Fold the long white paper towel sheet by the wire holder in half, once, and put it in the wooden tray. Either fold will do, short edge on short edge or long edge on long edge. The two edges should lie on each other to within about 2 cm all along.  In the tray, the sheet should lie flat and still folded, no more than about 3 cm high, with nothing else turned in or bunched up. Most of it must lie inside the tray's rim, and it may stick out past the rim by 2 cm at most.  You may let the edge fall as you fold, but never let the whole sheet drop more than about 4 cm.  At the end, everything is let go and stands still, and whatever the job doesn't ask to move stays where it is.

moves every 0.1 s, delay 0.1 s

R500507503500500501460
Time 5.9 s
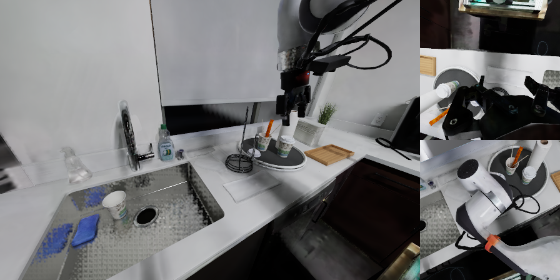C525 R574531357528596496417522449088e635456271

R500515506500501502460
R501531513501501504460
R502545519501502506461
R504560524501503508470
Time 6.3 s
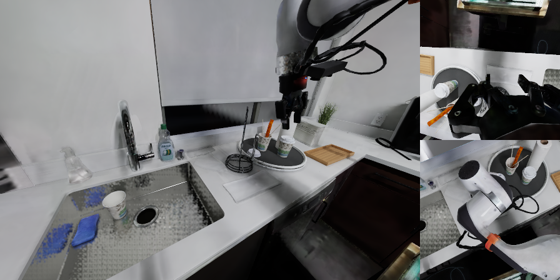C525 R573537360525597497416520449055e634456272

R505570527501503510480
R505575529501503511490
R505577530501502511500
R505577530501502511500
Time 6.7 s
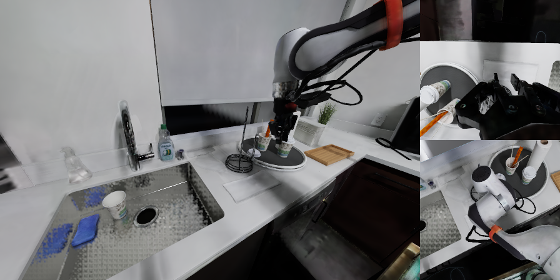C525 R574558368516599498413513452035e633457278

R504576530501502511500
R504569528501502511500
R503563527501502510500
R502548521501501508500
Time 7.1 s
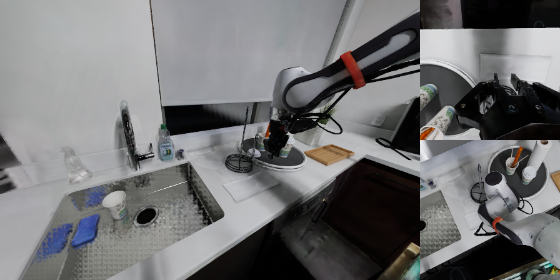C525 R575580377505600499411504455035e630459288

R501536517501501506500
R500519510501500504500
R500508506
R500500503
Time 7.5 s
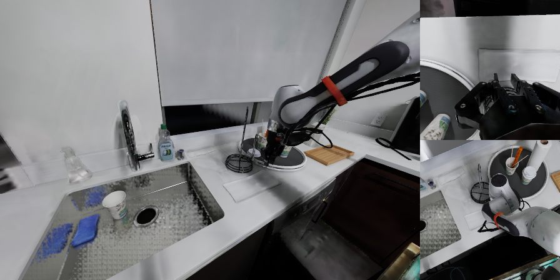C525 R576590380501600499410501456035e628461295

R501497502
R501497502
R501497502
R502497502
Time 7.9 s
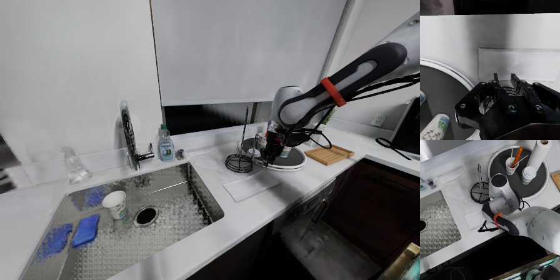C525 R575590381501600499410500456035e628462295

R502498501
R502498500
R501498499
R500498498
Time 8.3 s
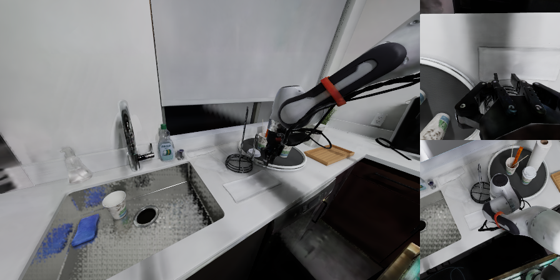C525 R576590381500600500410500455035e628462295

R500499498
R500500498
R500500498
R500501498
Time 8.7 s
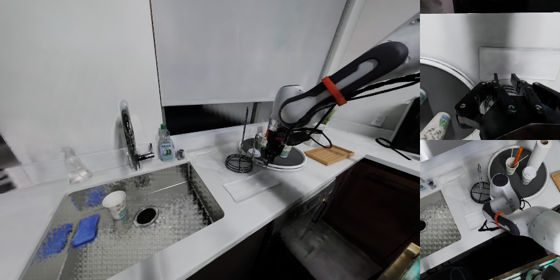C525 R576589381500600500410500455035e628461295

hold
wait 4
R509510505
R518521511
R524528515
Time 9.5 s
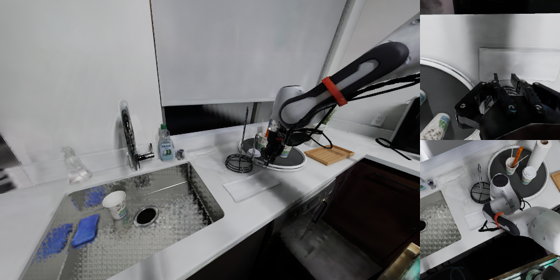C525 R577590381500600500410500455035e628462296

R529536519
R529539521
R527539520
R519530516
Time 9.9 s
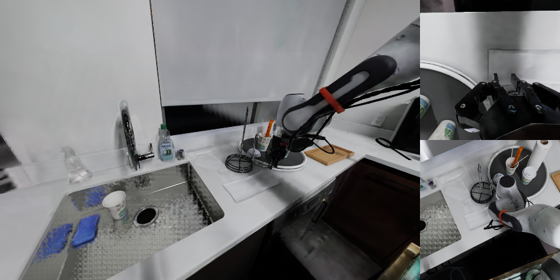C525 R585599385499600500410499456035e629463300

R512528513
R507525511
R505524510
R506523510
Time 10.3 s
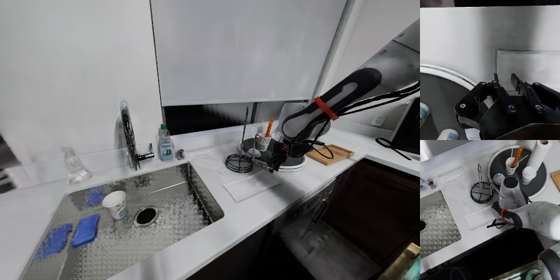C525 R588605386499600499410499456035e628465305

R506520510
R506518509
R505516509
R504516509
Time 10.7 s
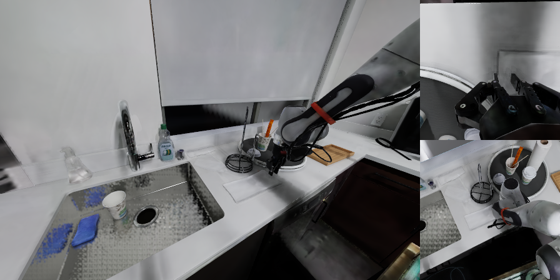C525 R589609387499600499410498457035e627467307

R504517508
R504517508
R504515508
R504512508
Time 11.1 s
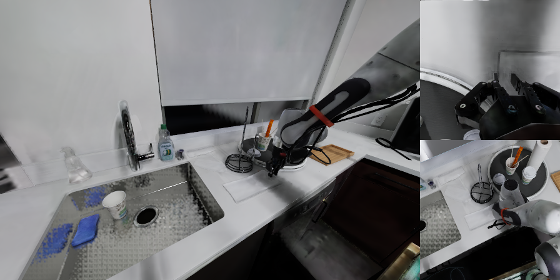C525 R589612387498600499410498456035e627468309

R503509509
R503507509
R503507509
R502506508
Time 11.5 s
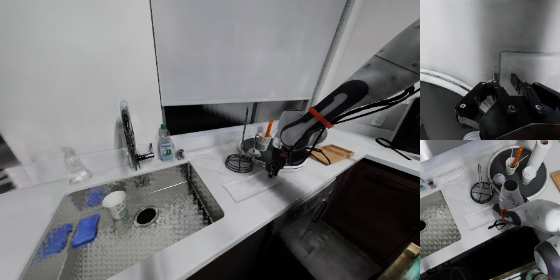C525 R589612387499600500410499455035e627468310

R501505506
R499503504
R499501502
hold
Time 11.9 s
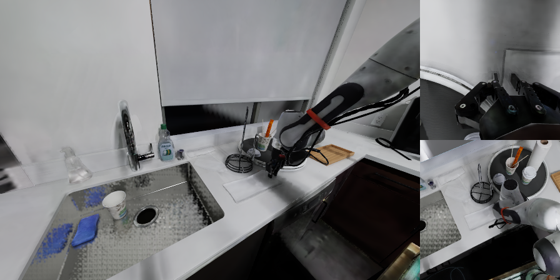C525 R590614389500600500411500455035e626469311

hold
R500500498
R500500498
R500500498
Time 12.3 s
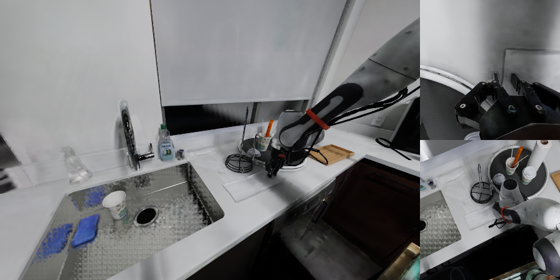C525 R590614389500600500410500455035e626470312

R500500498
R500500498
R500500498
R500500498
R499500498500500500464
R499500497500500500464
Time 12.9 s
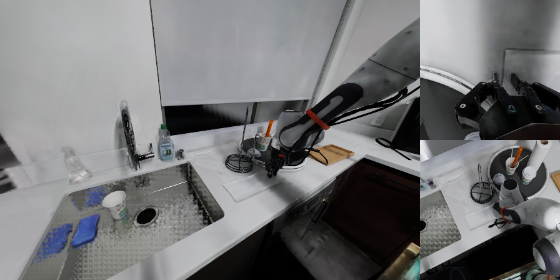C525 R589614389500600500410500456033e626470312

R499500498500500500467
R501500498500500500477
R502501498499500500486
R501501498500500500491
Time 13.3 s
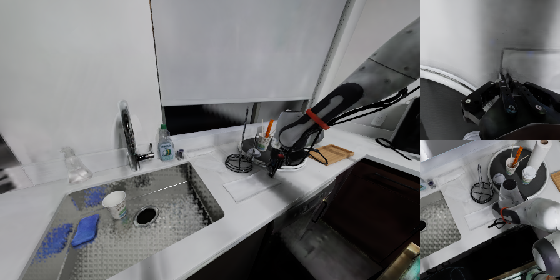C525 R589614389500600500410500455008e626469311

R501492498500500500491
R500483498500500500491
R497468496
R494454494
R484442490
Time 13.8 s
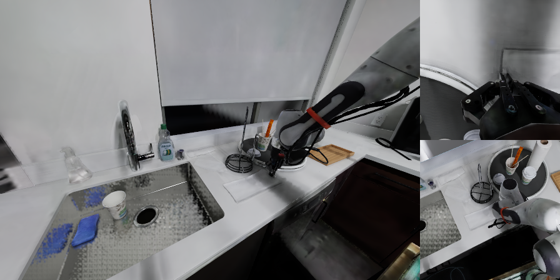C525 R589610389500600500411500455008e627468308

R476435485
R463435479
R454438474
R444445470
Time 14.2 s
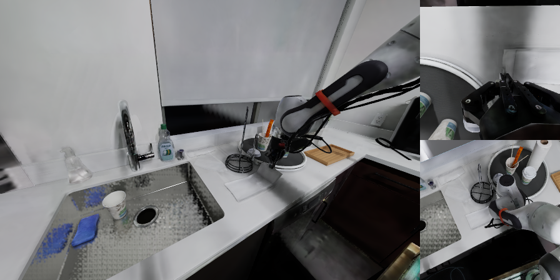C525 R581594385501600501411501455008e628463299

R438452467
R432464465
R428474464
R427488464
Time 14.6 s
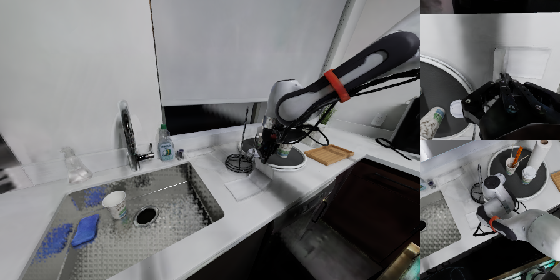C525 R563584375501600502411501455008e626461292

R428499465
R431513470
R435524474
R442534481
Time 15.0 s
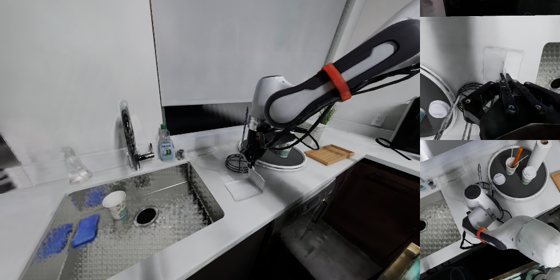C525 R544585363501600501411501455008e621463293

R446540486
R454543491
R460543494
R468541497
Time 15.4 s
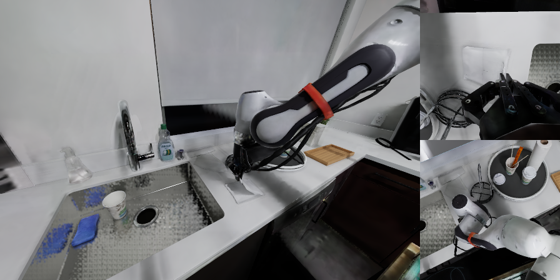C525 R532598357501600500411501455008e614468300

R473538500
R479533503
R483528505
R486517506
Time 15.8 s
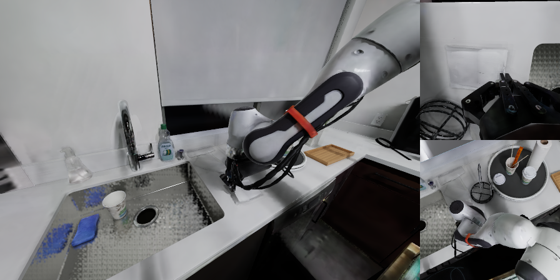C525 R528610355501600499411501455008e608473306

R488507506
R489500506
R490496506
R491496506
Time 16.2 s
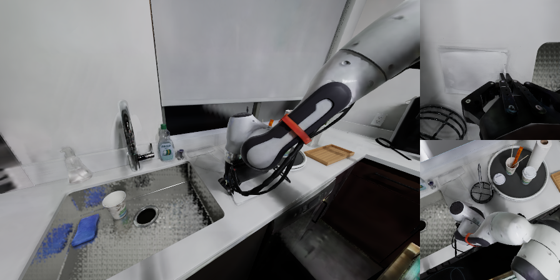C525 R527612355501600499410500455008e606475308

R491496505
R493497504
R495499503
R498501501
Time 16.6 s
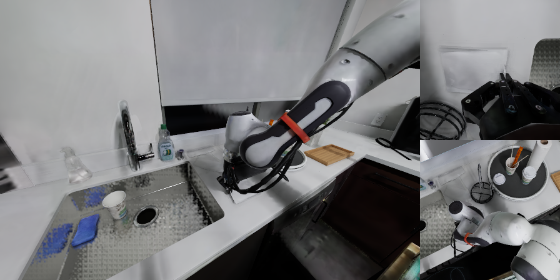C525 R525611357500600500410500455008e606475308

hold
hold
hold
hold
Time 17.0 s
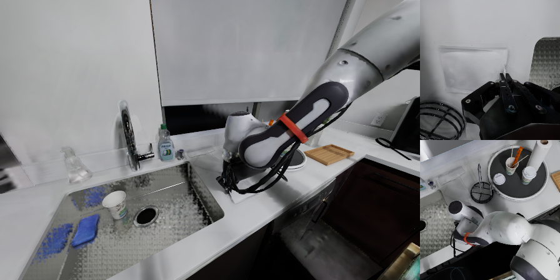C525 R525612357500600500410500455008e606475308

hold
hold
R500499500500500500527
R500499500500500500527
R500500500500500500526
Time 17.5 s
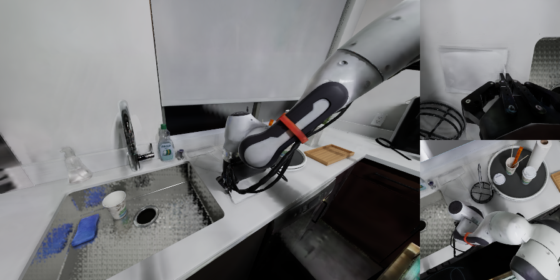C525 R525612357500600500410500455018e606475308

R501500500500500500517
R501503500500500500508
R501506500
R501507500
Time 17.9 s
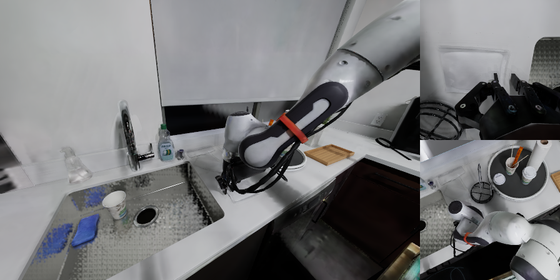C525 R525612357500600500410500455035e606476308

R500506500
R499504500
R499503500
R499502500
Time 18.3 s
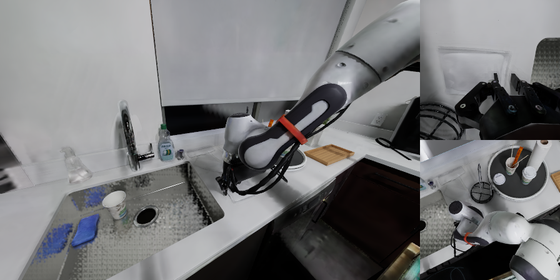C525 R526613357501600500410500455035e605476309

R499502500
R499502500
hold
hold
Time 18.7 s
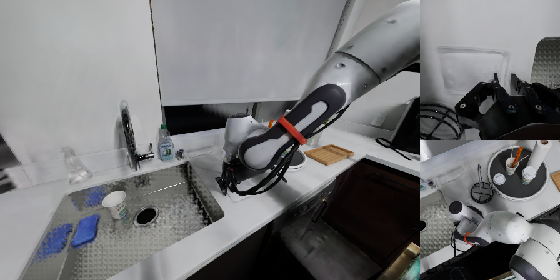C525 R525613357500600500410500455035e605476309

hold
hold
hold
hold
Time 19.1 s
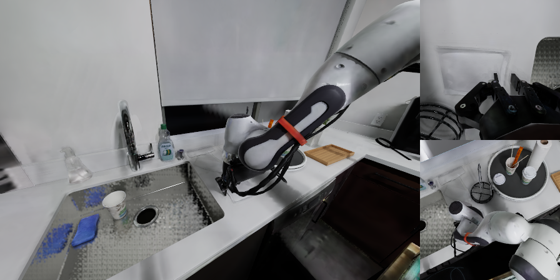C525 R525614357500600500410500455035e605476309

hold
hold
hold
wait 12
R501499500500500500464
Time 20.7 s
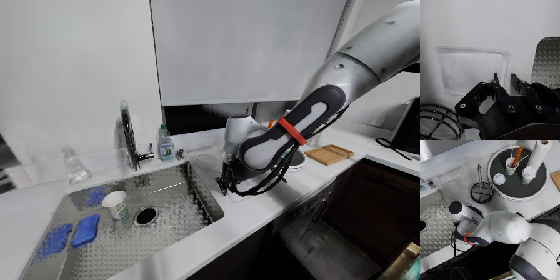C525 R525614357500600500410500455035e605476309

R501499500500500500464
R501499500500500500467
R502499500499500500477
R502500500499500499487
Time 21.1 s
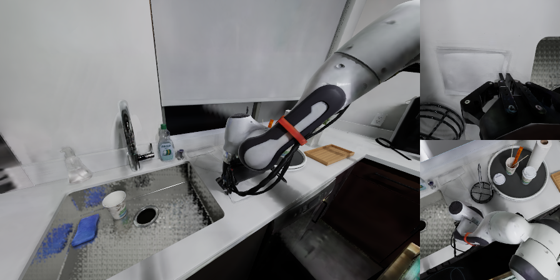C525 R525613357500600500410500456009e605476309

R503502500499500499491
R505495500499500499491
R505486501499500499491
R508473502
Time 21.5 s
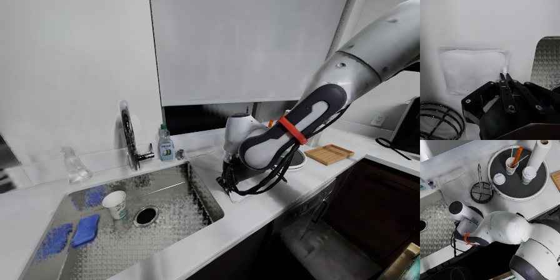C525 R525613357500600501410500456008e606475308

R510460503
R516447505
R521440506
R529437508
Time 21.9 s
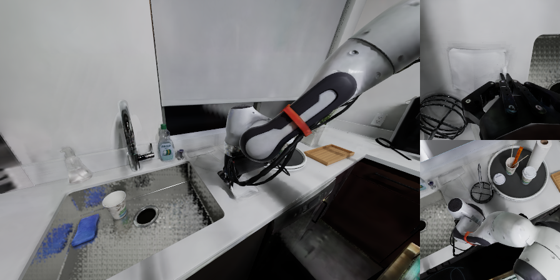C525 R527602360501600502410501457008e610471304

R536437509
R543440509498498501491
R548444509498498501491
R551451508498498501491
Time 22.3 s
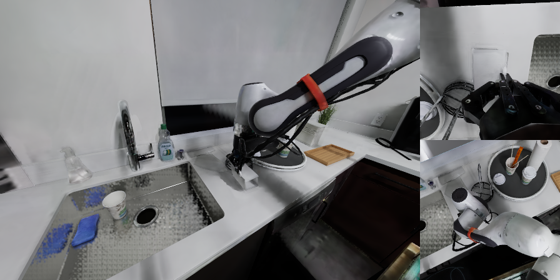C525 R538585366500600502410501457008e618465297

R552457508498498500491
R544467505498498500491
R535475503498497501491
R521485498498497501491
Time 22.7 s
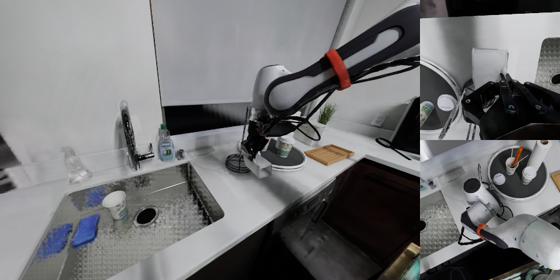C525 R551574370501600502409502458008e625460290

R510491495497497501491
R504495494497498501491
R501496494497498501491
R501496495498498501491
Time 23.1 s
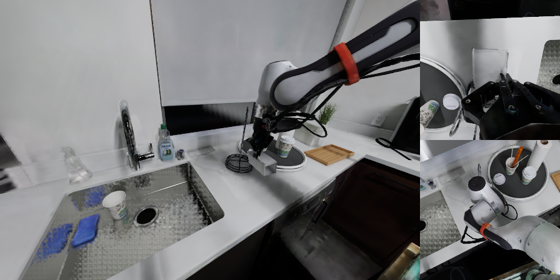C525 R554573370501600502410502457008e627459287

R501496496498498501491
R501496497
R501497498
R500498498
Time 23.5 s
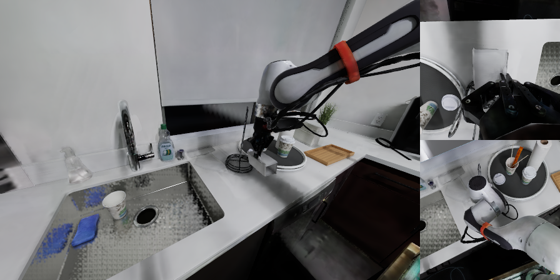C525 R554572369500600500410500456008e627459287

hold
hold
hold
hold
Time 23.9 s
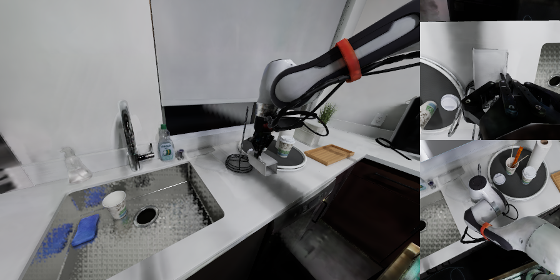C525 R554572369500600500411500455008e627459286

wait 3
R507499504
R515498507
R532496513
R546495517
R563492522501500499491
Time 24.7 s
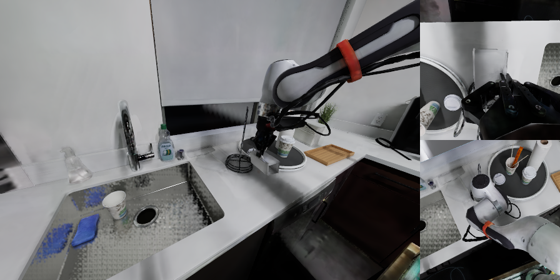C525 R560572372500600500410500456008e629459285

R573491525
R578490525
R580489525501499499491
R579490525501499498491
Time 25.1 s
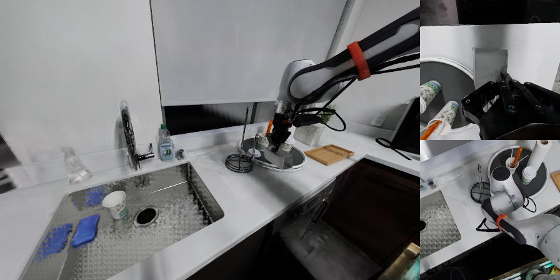C525 R583569381501600500410501456008e634458282

R578490525
R577492527
R578493529501499497491
R578495531501499496491
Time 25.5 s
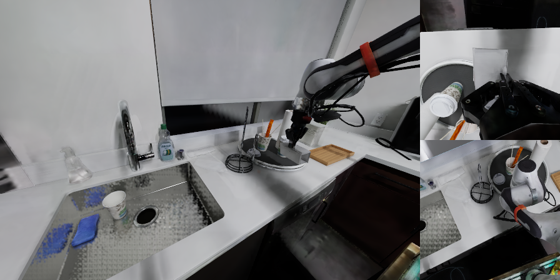C525 R606567389501600501410502457008e637457281

R578496533501499495491
R577496536501499495491
R576497540501499495491
R576500544501498495491
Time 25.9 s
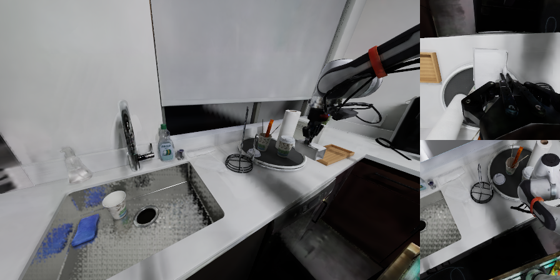C525 R630565396504600503410505458008e640457283

R577502547501498495491
R577504549501499494491
R577505552501499494491
R576506555501499494491
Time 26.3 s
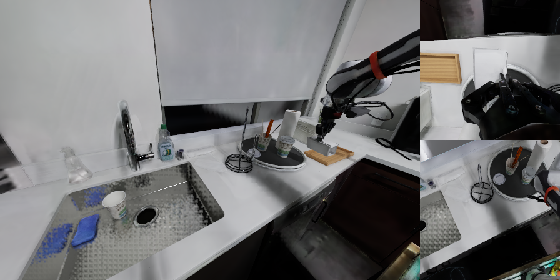C525 R652564405506600504410507458008e643459290

R575507558501498493491
R573508560501498494491
R571509562501499494491
R567510564501499494491
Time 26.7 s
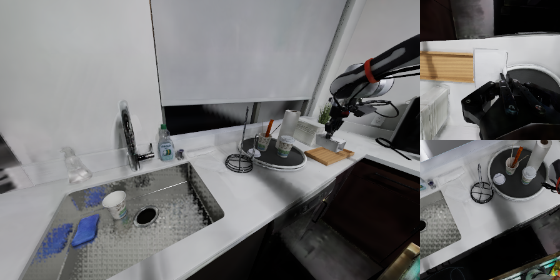C525 R674564418510599506410512458008e645463302

R564510566501499495491
R562511567500499495491
R562512567500499495491
R561514563500499496491
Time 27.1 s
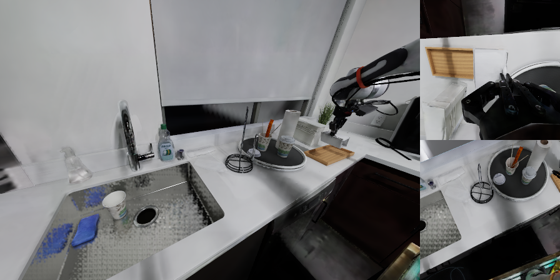C525 R692565432514599508410516458008e650471315

R560516558500499496491
R558518551500499496491
R557519546500499496491
R546517539499499496491
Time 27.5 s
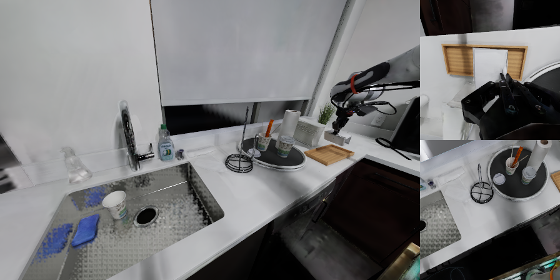C525 R710568444516598509411518459008e656482327

R537515533499499497491
R521511526499498497491
R509508521
R502505516
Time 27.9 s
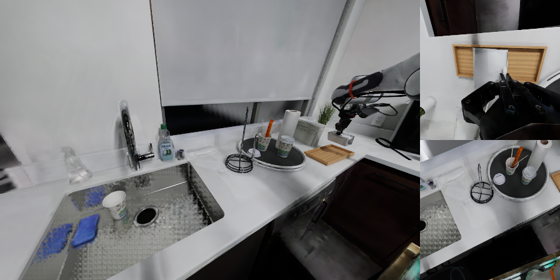C525 R719571449518598508411519459008e660490333

R499504513
R499504510
R499505509
R499506508
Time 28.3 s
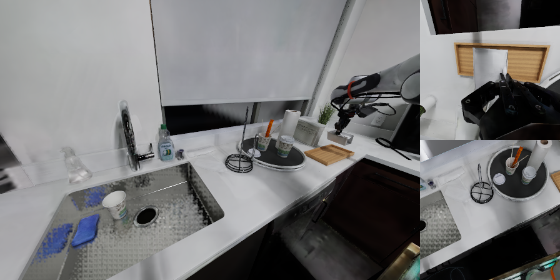C525 R719571451518598508411520458008e661493335

R499505506
R499502504
hold
R501497499
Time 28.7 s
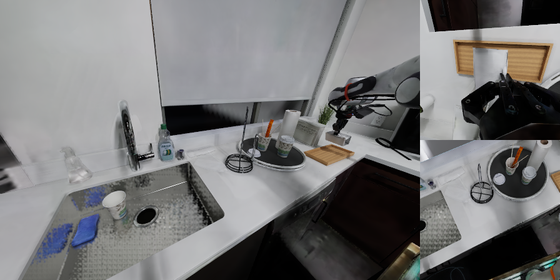C525 R718573453518598508412520457008e661495336

R501497498
R501498497
R500500497
R499500497
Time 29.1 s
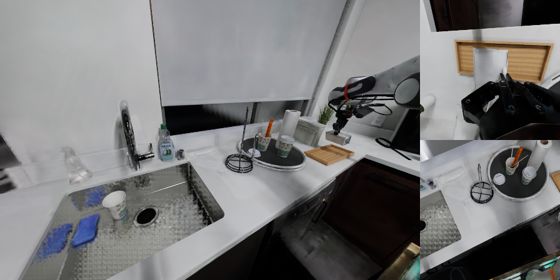C525 R719572453519598508412521457008e661495336

R499500498
R498500498
R499500498
R499500498
R497515496500501502491
R495530494
R495528495
R489533496500501504491
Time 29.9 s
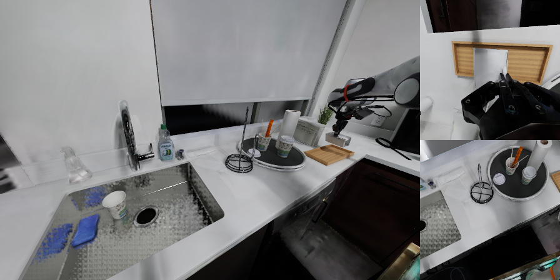C525 R718577451518598506412519457008e661495336

R483535496500501505491
R482531498500501505491
R479534497500501506491
R475535495500501506491
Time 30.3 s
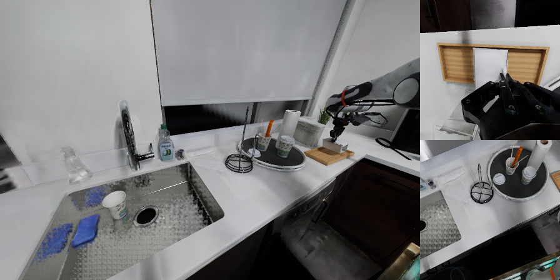C525 R714586448513599503411513457008e660496337

R479530497501501505491
R476531495500501506491
R475530495500501506491
R479524497501501505491
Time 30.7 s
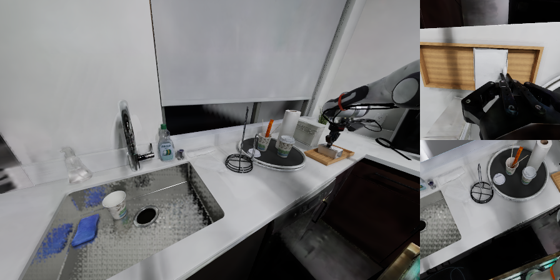C525 R707595445507600500410507457008e659496337

R481523498501501504491
R483521498502501504491
R484520499502501504491
R486518499502501503491
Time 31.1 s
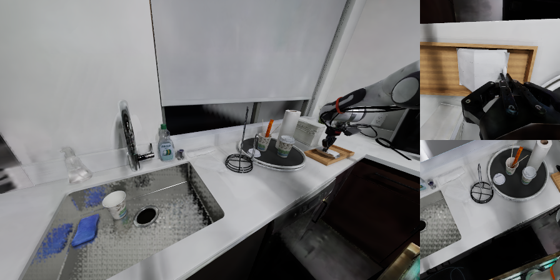C525 R702602442503600499410502457008e659496337

R489515501502501502491
R492513502
R493511503502501502491
R494511504502501502491
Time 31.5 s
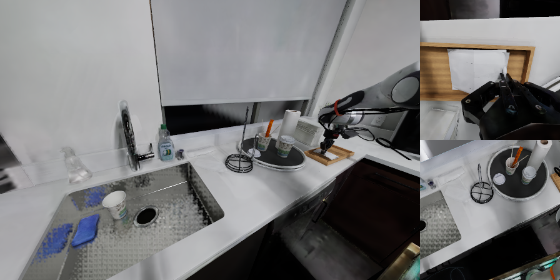C525 R699605441502600498410500457008e659496337

R494511505502501502491
R494512505
R496511506503501501491
R497509506503501501491
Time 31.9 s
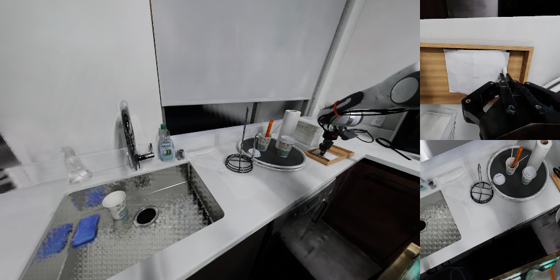C525 R698607440501600497410499457008e659496338

R498506507503501501491
R498504507503501501491
R499503507503501500491
R499503507
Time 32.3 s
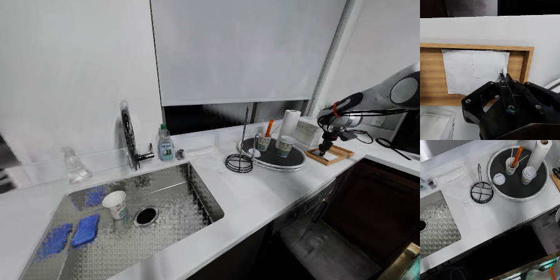C525 R697608440500600498410499457008e659497338

R499503505
R500503503
R501502502
hold
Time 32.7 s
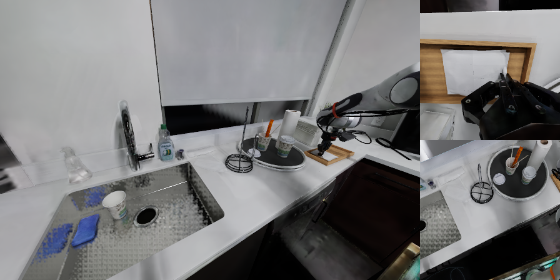C525 R697609442500600500410500457008e659497338

hold
hold
hold
hold
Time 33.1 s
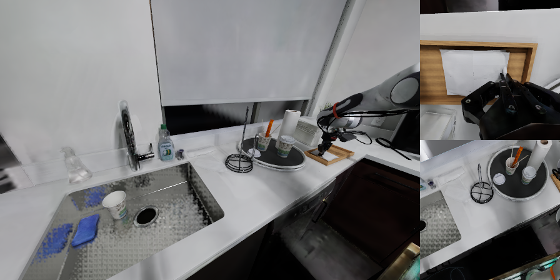C525 R697609442500600500409500458008e659497338

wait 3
R500499500500500500540
R500499500500500500540
R500498500500500500540
R500498500500500500531
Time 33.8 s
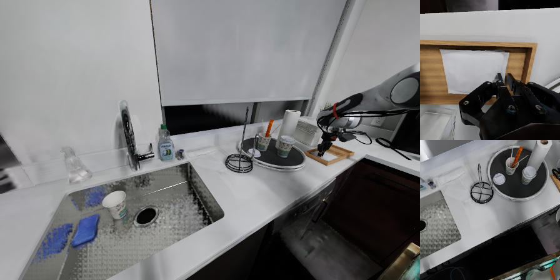C525 R697609442500600500409500458028e659497338

R500488500500500500521
R500478500500500500512
R500457499
R499439496
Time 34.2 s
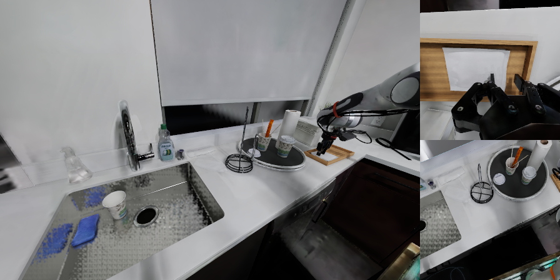C525 R697606443500600501409501458049e659495337

R499426494
R500420492
R501442490
R501467490497500500500
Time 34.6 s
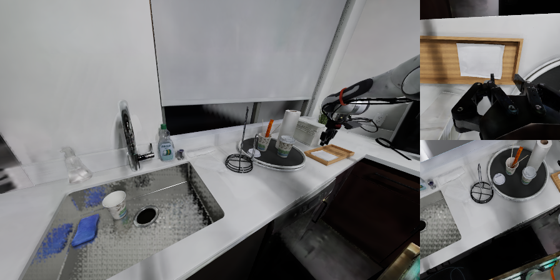C525 R697584444500600502409501458049e658490333

R501490490497500500500
R501503492496500499500
R501505493497499499500
R501504493497499499500
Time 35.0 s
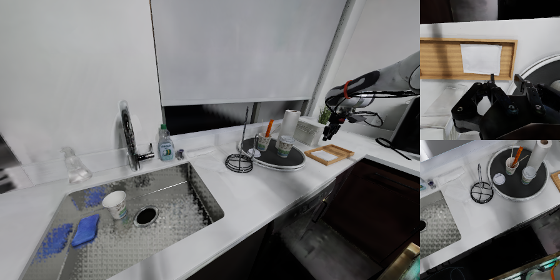C525 R697581443500600501409500458049e658487331

R500503495
R500501497
hold
hold
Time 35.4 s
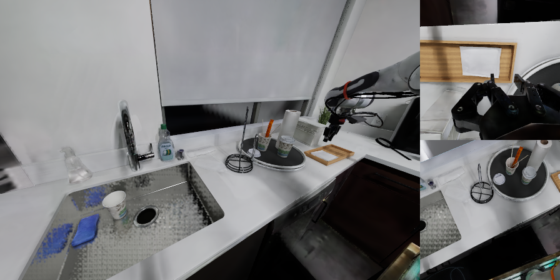C525 R697582442500600500409500458049e658488332

hold
hold
hold
hold
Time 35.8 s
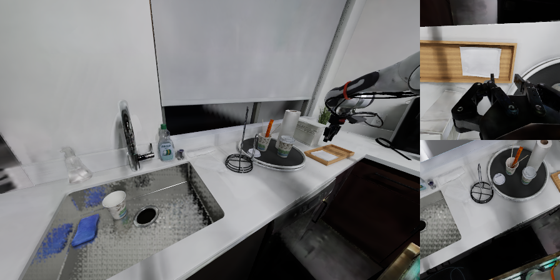C525 R697582442500600500409500458049e658488332

hold
hold
hold
hold
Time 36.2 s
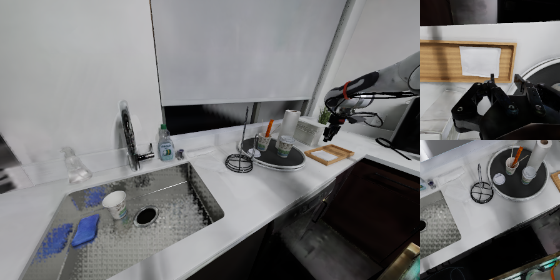C525 R697582442500600500410500457049e658488332

hold
hold
hold
hold
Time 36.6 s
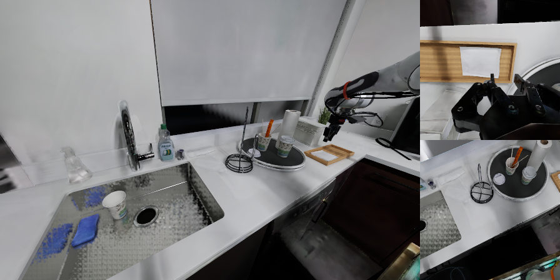C525 R697581442500600499410500457049e658488332

done
